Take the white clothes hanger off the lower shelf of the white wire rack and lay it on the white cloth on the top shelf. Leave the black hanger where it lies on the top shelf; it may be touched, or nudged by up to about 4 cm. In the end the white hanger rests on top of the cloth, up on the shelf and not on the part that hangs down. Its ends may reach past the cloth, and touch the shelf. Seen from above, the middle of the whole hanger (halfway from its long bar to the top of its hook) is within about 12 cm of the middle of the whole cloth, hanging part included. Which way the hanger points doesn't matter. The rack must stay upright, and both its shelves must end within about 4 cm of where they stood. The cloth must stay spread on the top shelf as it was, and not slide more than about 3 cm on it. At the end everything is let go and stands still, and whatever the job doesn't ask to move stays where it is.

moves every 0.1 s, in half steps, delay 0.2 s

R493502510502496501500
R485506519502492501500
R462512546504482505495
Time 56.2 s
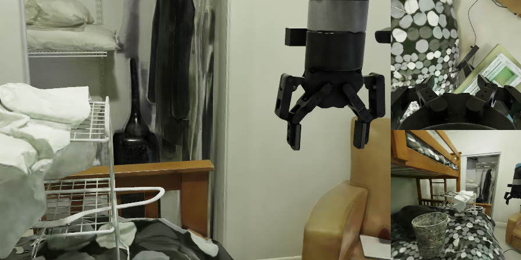C513 R544546415499600501599501511085

R444520568507474508495
R415528600510460512489
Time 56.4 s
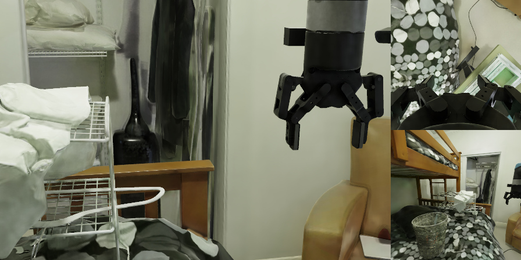C513 R543546416499600501599501513085

R395536625513450514489
R378544646516440517487
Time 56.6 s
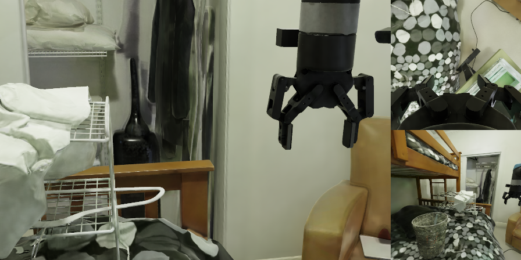C513 R540547420498600502598502518083

R365550657517432518487
R357554662521426520485
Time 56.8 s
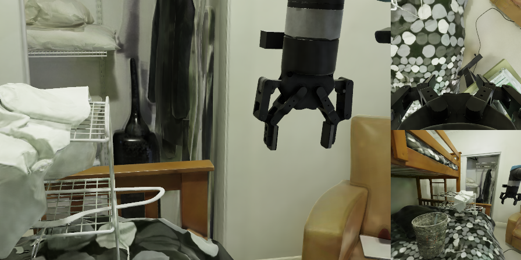C513 R534549427494600505596504527078

R354558665523420521486
R353560662524414524483
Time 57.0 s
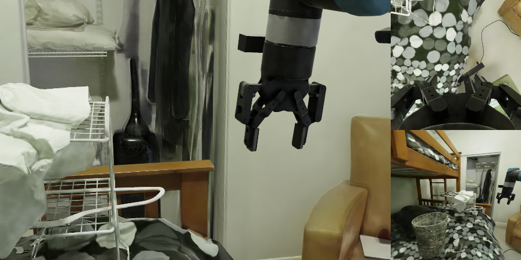C513 R526552436490599507591507540072

R352564659524410524484
R358564649525408525481
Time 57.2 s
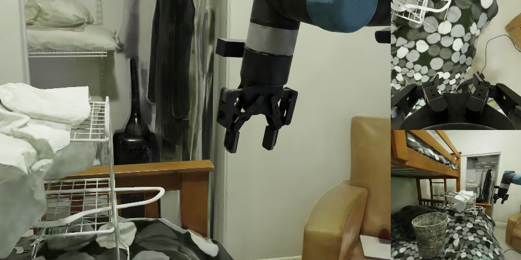C513 R518555446484598510583508555065

R364566641525406525483
R374564626524406527482
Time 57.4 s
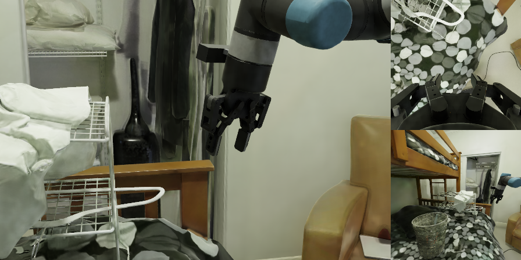C513 R509558456477597511571509570057

R384564613524406527484
R395564596526406527491
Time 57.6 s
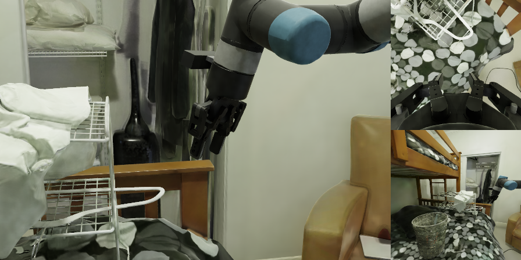C513 R500562465470595511555508583048

R403562584526406527493
R415560566526406527500
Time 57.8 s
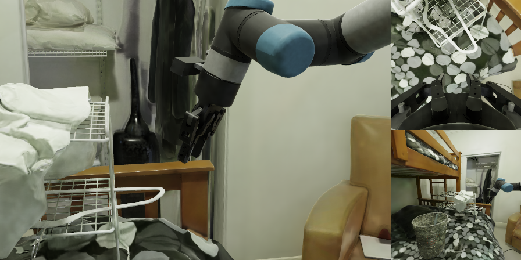C513 R493566472463592509537507593040

R424560553524408527500
R439554538524416524500
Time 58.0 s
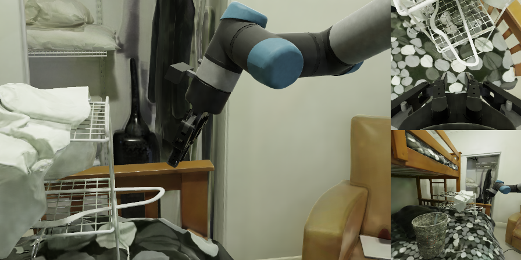C513 R487569477456590505518503598036

R452548527521424520500
R467540516516440517500
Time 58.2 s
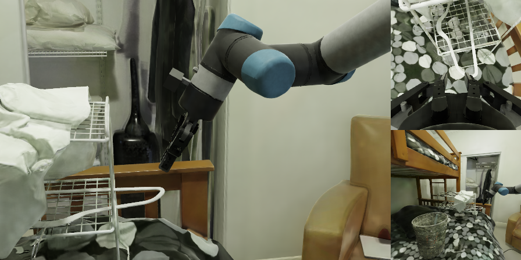C513 R482572480450587501498498600036

R477532508511454513500
R487522502507472508500
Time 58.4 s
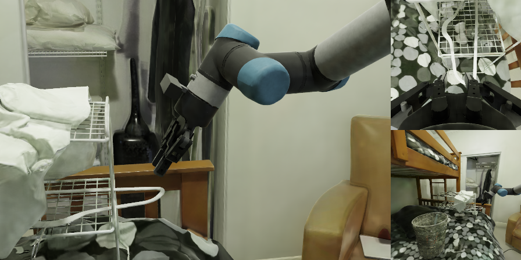C513 R479575482447585497482493598036

R493516501504484505500
R497510501501492503500
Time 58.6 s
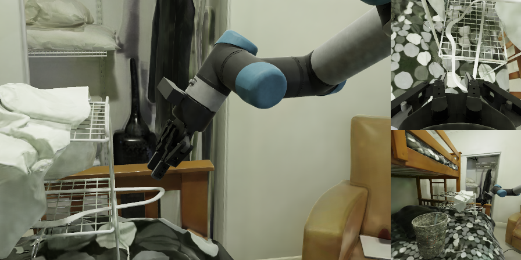C513 R477577483445583493472489595036

R500508500
R500506500
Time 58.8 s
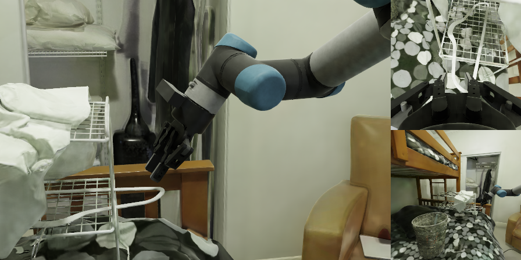C513 R476578483444582492468488594036

R502506501
R502504501
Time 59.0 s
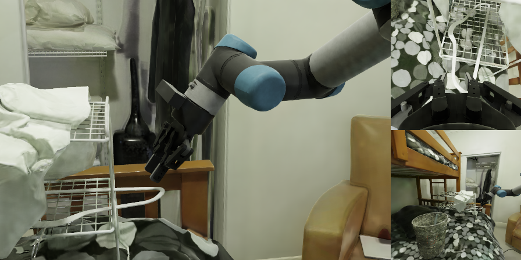C513 R476578483444582492467487594036

hold
hold
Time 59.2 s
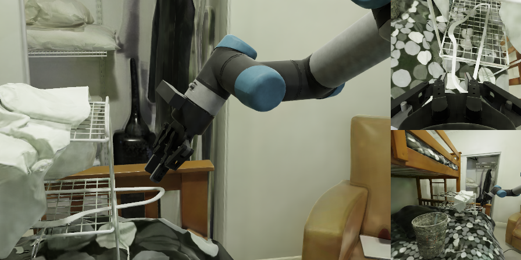C513 R476578483444582491467487594036

hold
hold
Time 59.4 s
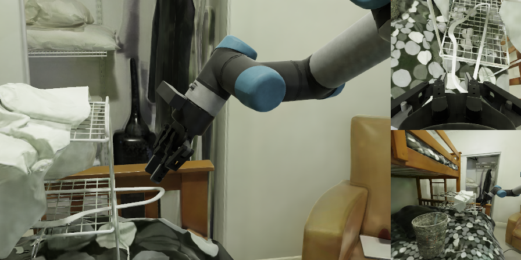C513 R476578483444582491467488594036

hold
R491512495
R484526492
R467556485
R452582479501500498500
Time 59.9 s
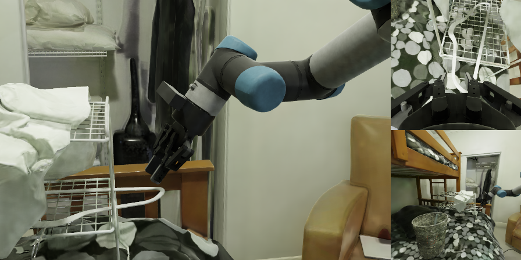C513 R476579483444582491467488594036

R446592478
R443594479
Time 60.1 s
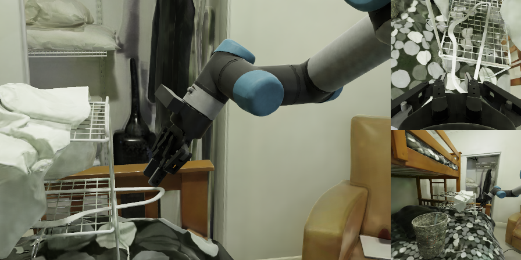C513 R475581483443582491467488594036

R450580483501502498500
R460566486
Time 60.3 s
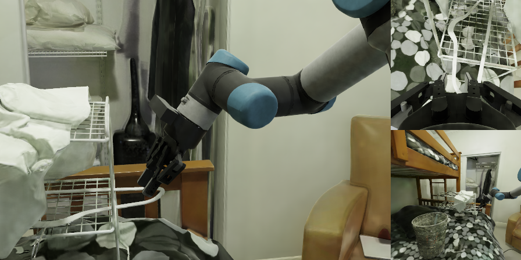C513 R472587482444582491467488594036

R472544489501502498464
R482528491501500498464
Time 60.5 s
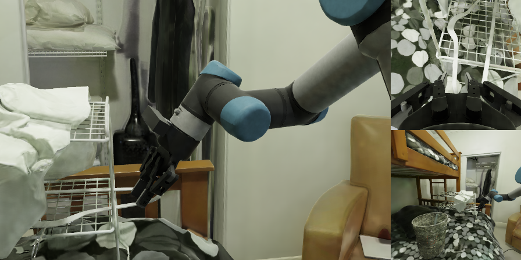C513 R469591481444582492468488594036

R490518493501500498464
R494510494
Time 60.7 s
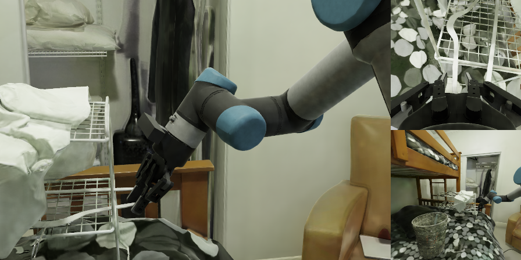C513 R467594480444582492468487594036

R496506495500500500477
R497504496500500500489
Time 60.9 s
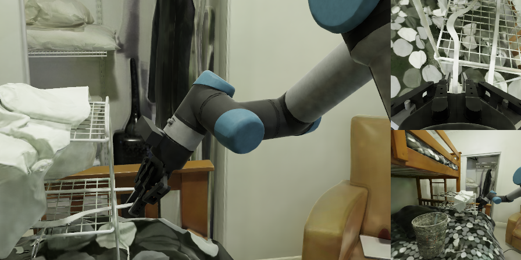C513 R466595480444583492468487594017

R498504495500500500489
R500504496500500500489
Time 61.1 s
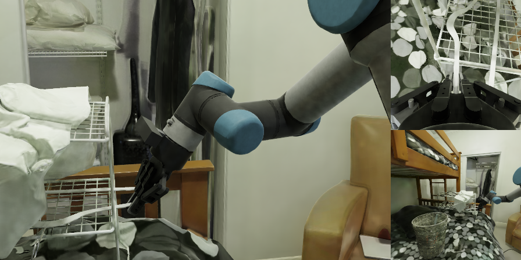C513 R466596480444583492468487594011

R500504496
R502504496
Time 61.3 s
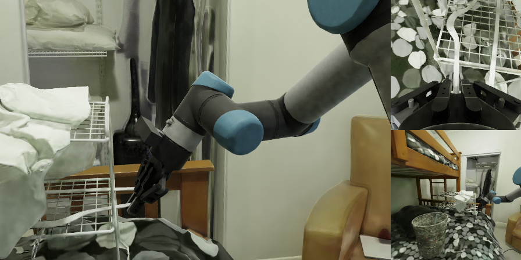C513 R466596480444583492468487594011

R501502498
hold
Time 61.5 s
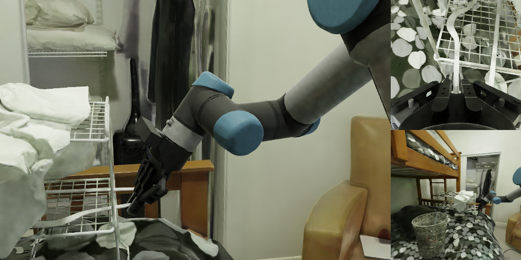C513 R466596480444582493468487594011

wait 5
R508492506503498499490
R513484514507496499490
R529462531516490499490
R542440549525484500490
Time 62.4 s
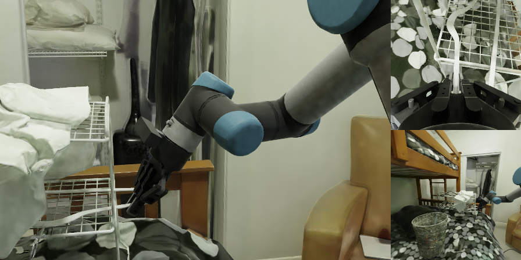C513 R466596480444583493468487594011

R550416567531480501490
R554398578538478502490
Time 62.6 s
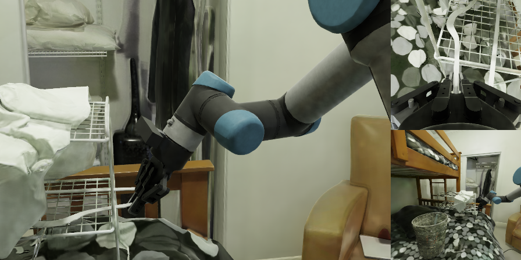C513 R467595481445583493466485593011

R551386588543478505490
R546378592546480506490
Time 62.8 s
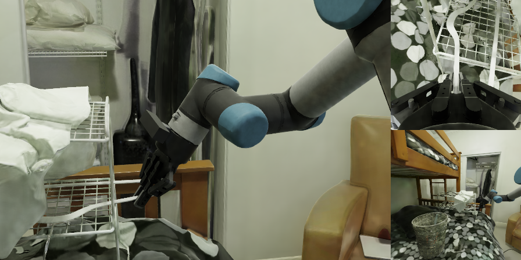C513 R470592484445583496462480590011

R541376598551482507490
R535376605555484507490
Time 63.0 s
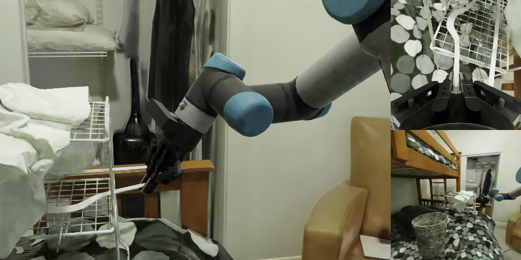C513 R473586489445583499458473587011

R530384602556486505490
R527392598556488505490
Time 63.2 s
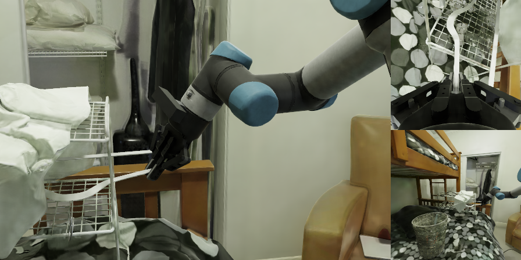C513 R475580494443582505455464582011

R521408584548490503490
R517422570541492504490
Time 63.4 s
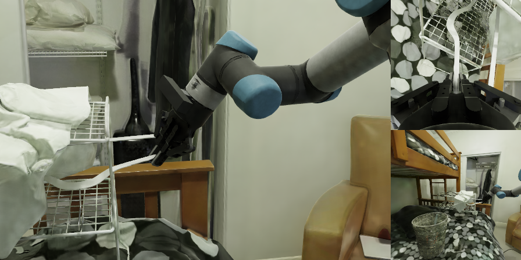C513 R477574500442581512453455576011

R512440549530494503490
R510454532520498501490
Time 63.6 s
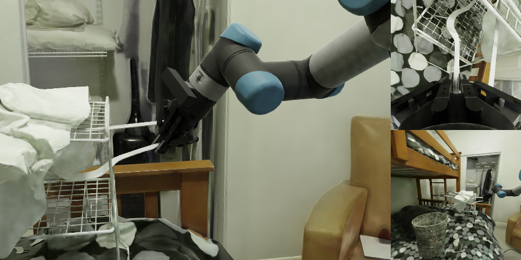C513 R478570505442579519451447570011

R507466522512498502490
R504472514508500502490
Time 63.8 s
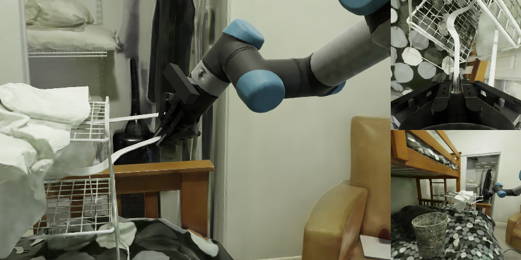C513 R478567508441578523450443566011

R504474509505500503490
R504476509
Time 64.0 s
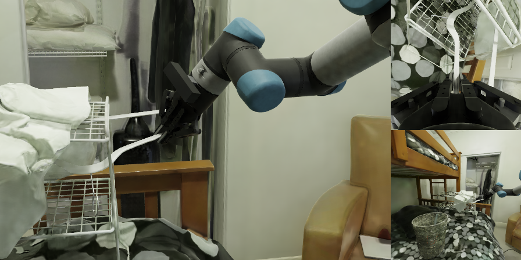C513 R479566509441577524450442564011

R503478506
R502484505
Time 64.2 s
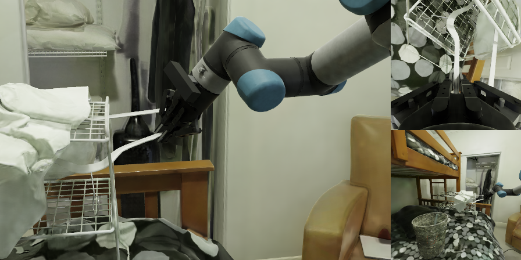C513 R479566509441577525450441564011

R501490503
hold
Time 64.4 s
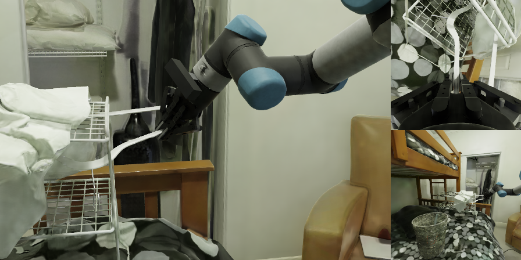C513 R479564510440576526451440563011

hold
R499504497
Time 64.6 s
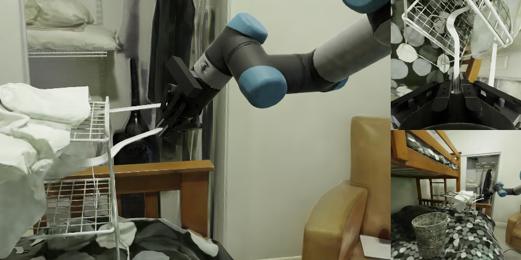C513 R479563510440576526451440563011

R499506497
R499506497
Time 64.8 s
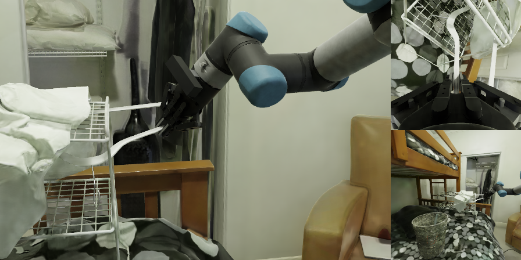C513 R479563510440576526451439563011

R499504497
R499504497
R499504497
R501504498
R501504498
R512502499501502498490
R523498499
R541496504
R554492508
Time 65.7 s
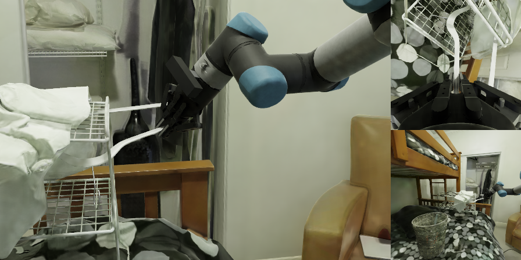C513 R479563510440576526451440563011

R565490514
R571490515
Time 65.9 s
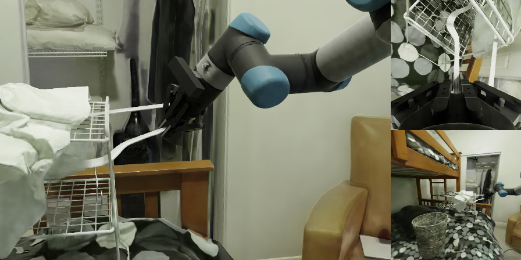C513 R481563510441576526451440563011

R582486498499510493490
R594482480497516485490
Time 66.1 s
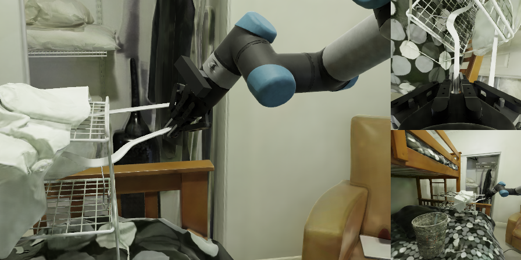C513 R485563510441576527451440563011

R611476448493528476490
R625468422487536468490
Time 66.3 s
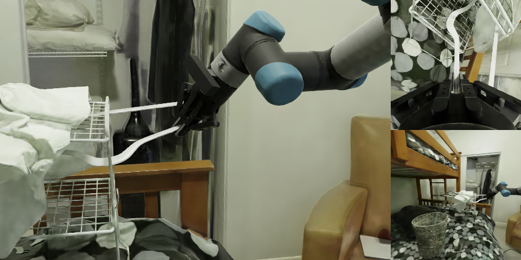C513 R489562511442577527451440564011

R638462406482540470490
R649456398477542474490
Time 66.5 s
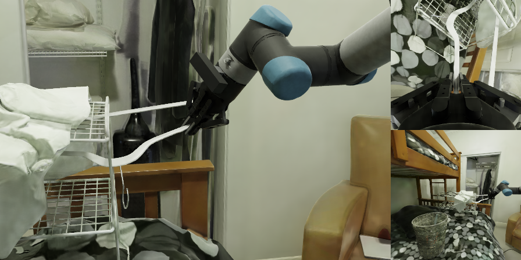C513 R495561508447579529452443567011

R657452395475540480490
R661448397472538485490
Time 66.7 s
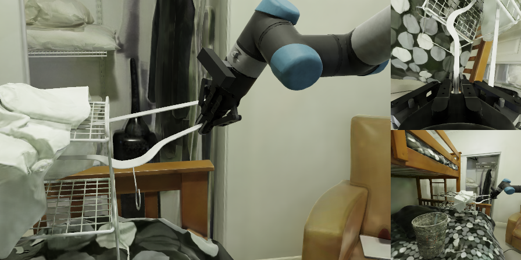C513 R503559503454584530454449573011

R660446399472538489490
R657444400470538493490
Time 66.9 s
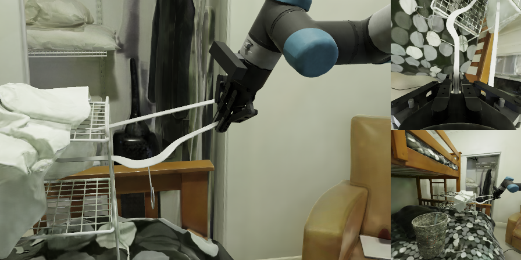C513 R512556496461587529458455579011

R645442405470542500490
R635438408469546506490
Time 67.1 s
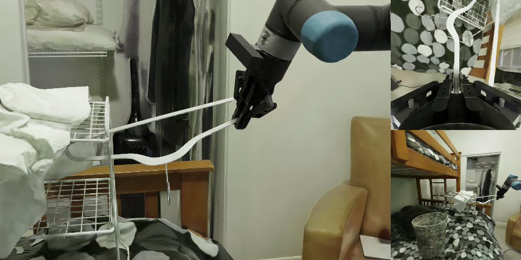C513 R522553490465590527463461584011

R608436424472550515490
R583434438474552523490
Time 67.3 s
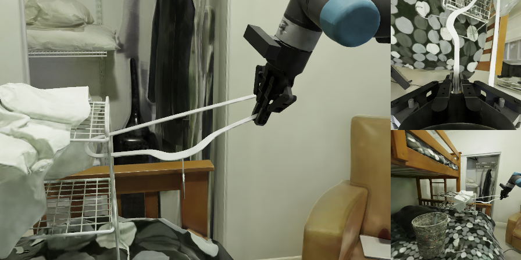C513 R531550485468592524470467589011

R544434455479552532490
R511434470480552537490
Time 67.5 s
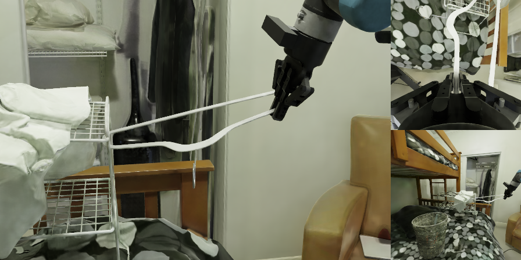C513 R538546480468592521480472594011

R459434483484546543490
R415434494485540546490
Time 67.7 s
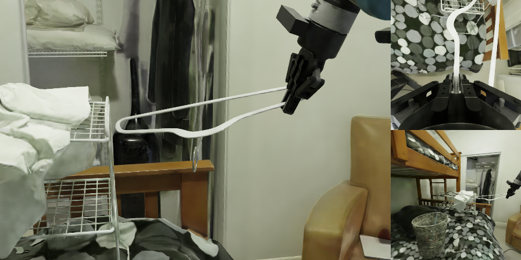C513 R542542476465591521492475597011

R367440500483528545490
R331444503482518543490
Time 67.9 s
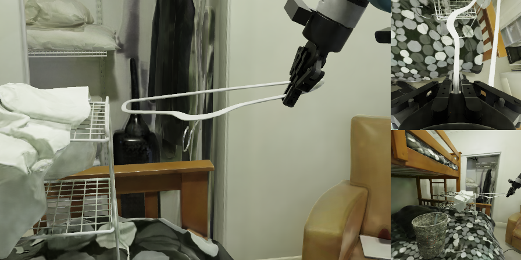C513 R540538475459589521504479598011

R304454507480506537490
R286462507479498532490
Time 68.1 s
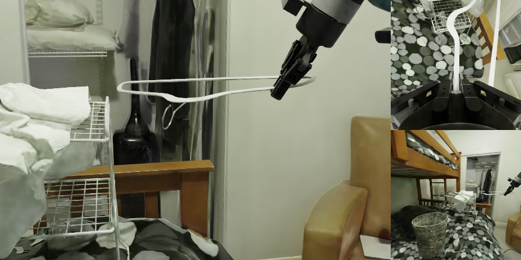C513 R533534475452585521513483598011

R277472506476492528490
R273478506475488525490
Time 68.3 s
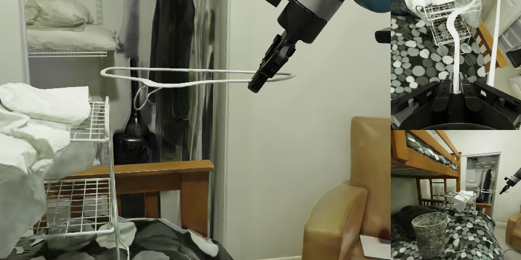C513 R522532475446582519517488598011

R271488505475486521490
R271494505475484518490
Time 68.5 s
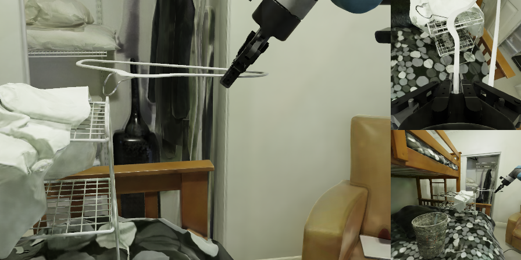C513 R509530476441579515516494599011

R287506505477484513490
R303516504477484508490
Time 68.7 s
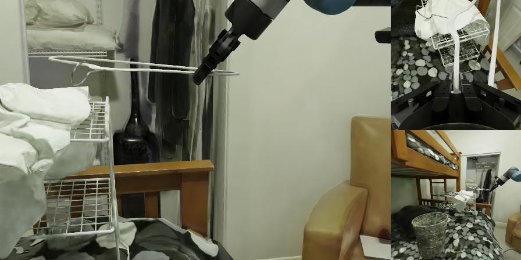C513 R495529476437577509513500599011

R336526501482488504490
R366536501486490501490
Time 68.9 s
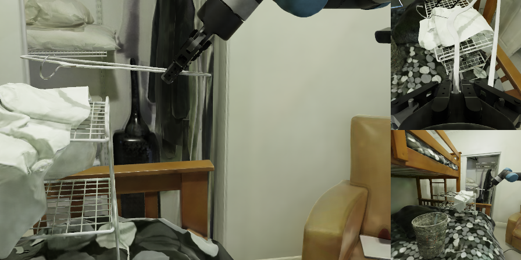C513 R482529476434575503510505599011

R400540501488492501490
R428544500491494500490
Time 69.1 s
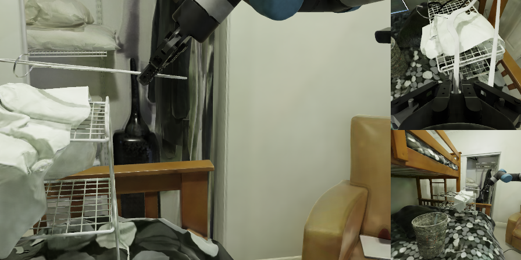C513 R472530476433575498507509599011

R450542501496496500490
R467538503
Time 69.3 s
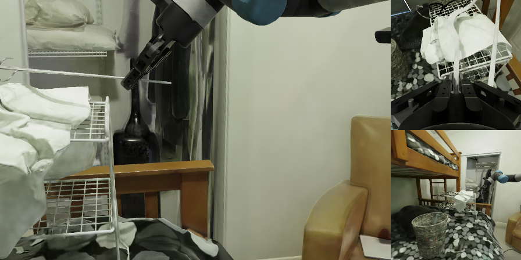C513 R465532476433574495505512599011

R478528502
R487520502
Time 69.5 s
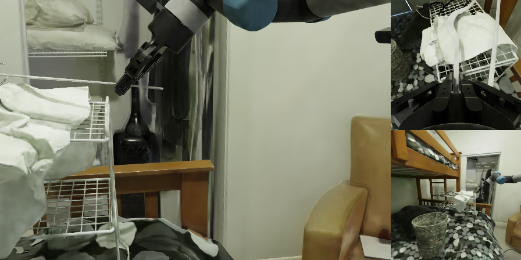C513 R462535476434574493504513599011

R492514502
R496510503
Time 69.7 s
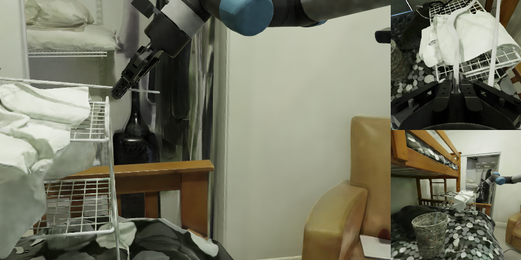C513 R461536476434574493504513599011

R496508503
R498508504
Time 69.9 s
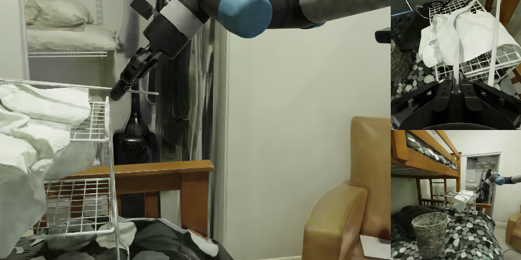C513 R460537476433574493504513599011

R499506502
R499504502
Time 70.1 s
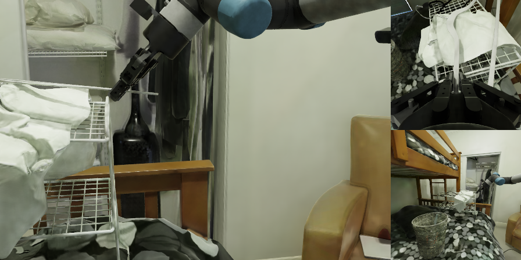C513 R460537476433574493504513599011

hold
hold
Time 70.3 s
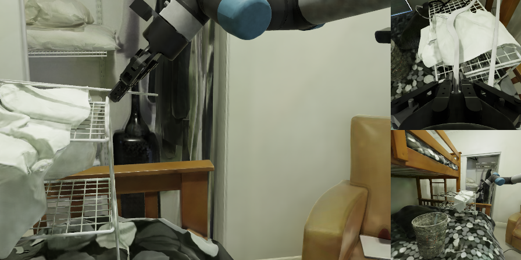C513 R460537476433574493504513599011

hold
hold
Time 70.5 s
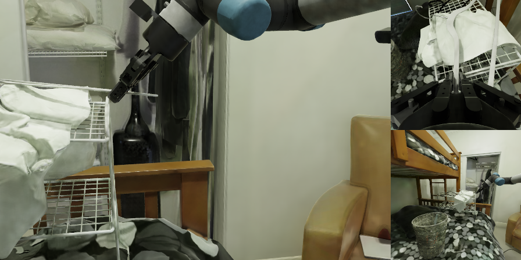C513 R460538476433574493504513599011

hold
R500498500500500500525
R500498500500500500525
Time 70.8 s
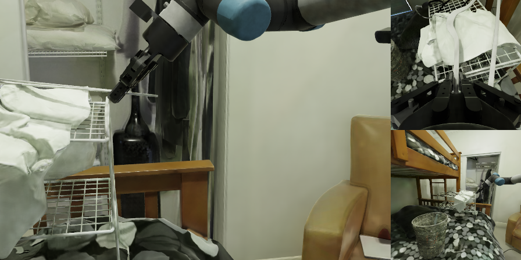C513 R460538476434574493504513599011

R500498500500500500525
R500500500500500500525
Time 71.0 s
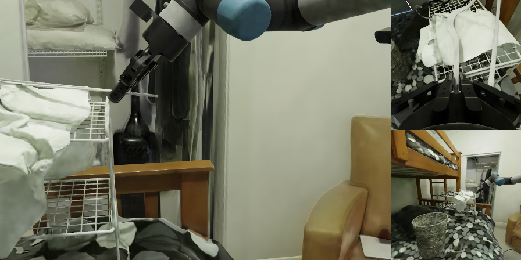C513 R460538476434574493504513599011

R500500500500500500518
hold
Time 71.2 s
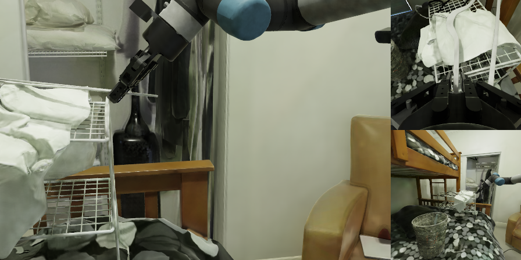C513 R460538476434574493504513599026

hold
hold
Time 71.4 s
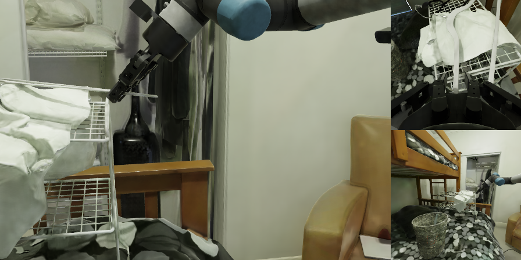C513 R460538476434574493504513599036

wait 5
R509490500
R515480501
R537456504
R558432506
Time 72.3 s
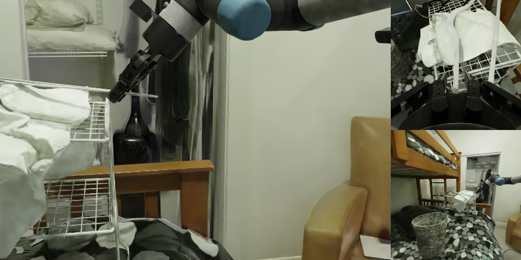C513 R460538476434575493504513599036

R575412508
R586400509
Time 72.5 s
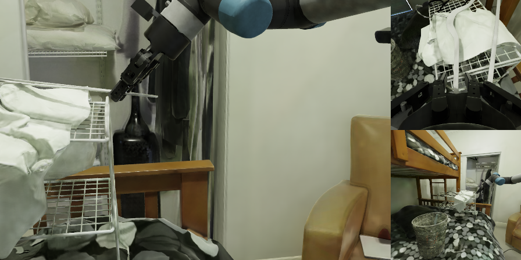C513 R462537476434575492504514599036

R577408509
R564420507
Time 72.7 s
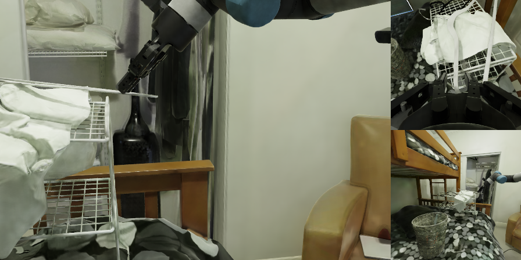C513 R466532477434575492504514599036

R546442504
R529460502
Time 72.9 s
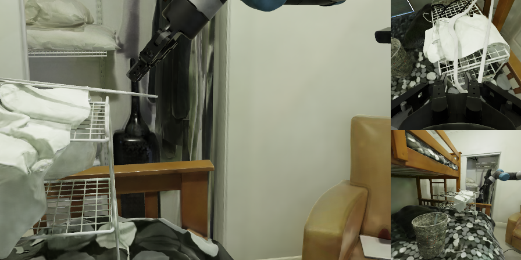C513 R470527477434575492504514599036

R518474500
R511482501
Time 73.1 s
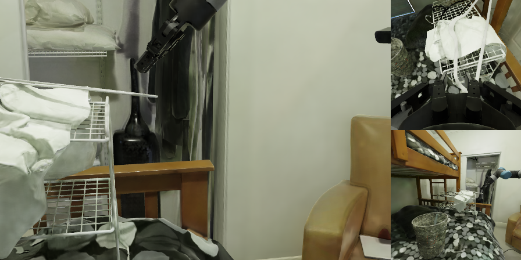C513 R473524478434575492504514599036

R506486501
R504488500
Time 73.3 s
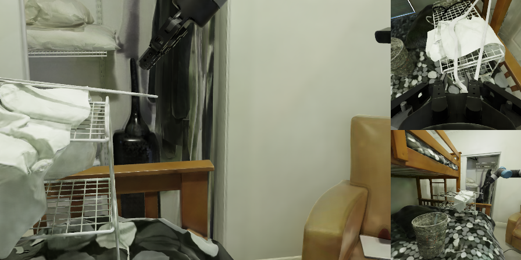C513 R474522478434575492504514599036

R503492499
hold
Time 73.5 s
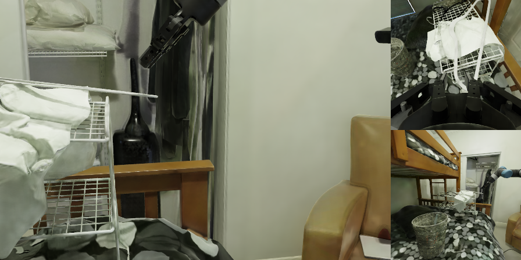C513 R475522478434575492504513599036

hold
hold
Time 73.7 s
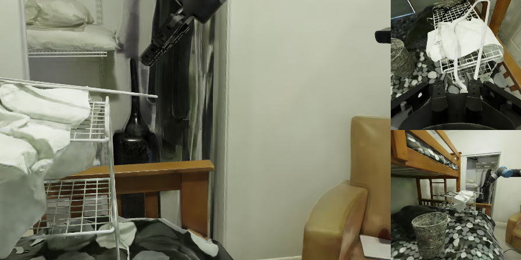C513 R475521478434574493504513599036

R497504501
R497504501
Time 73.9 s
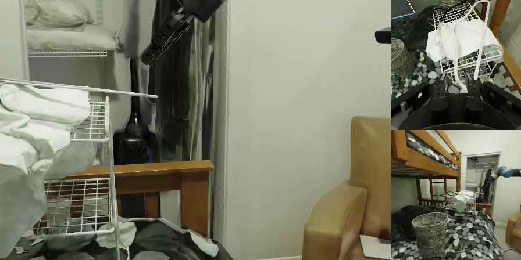C513 R475520478434574493504513599036

R497504501
R497504501
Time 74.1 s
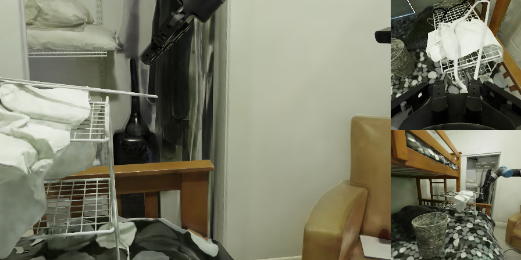C513 R475520478433574493504513599036

R498504499
R498504499
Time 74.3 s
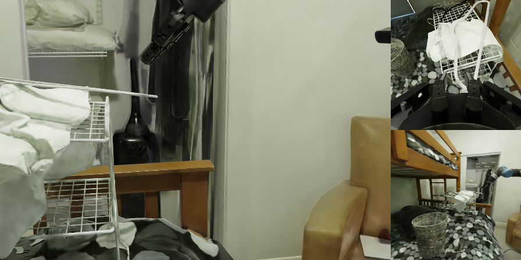C513 R475520478433574493504513599036

R500504500
R500504500
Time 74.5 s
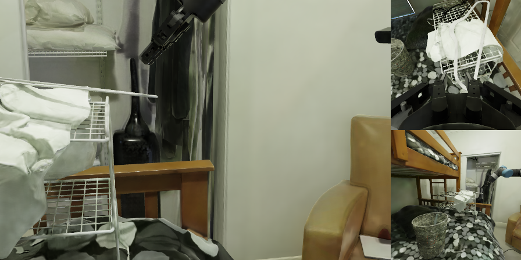C513 R475520478433574493504513599036

R500504500
R500504500
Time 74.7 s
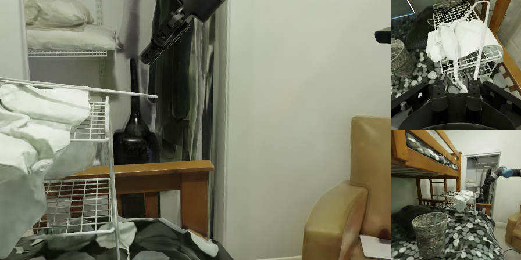C513 R475520478433574493504513599036

hold
hold
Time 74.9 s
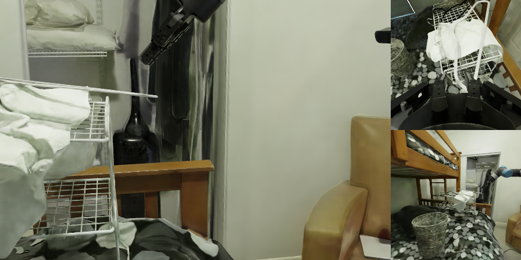C513 R475520478433574493504513599036

hold
hold
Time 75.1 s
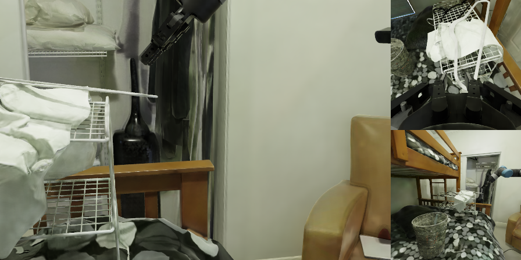C513 R475521478433574493504513599036

done
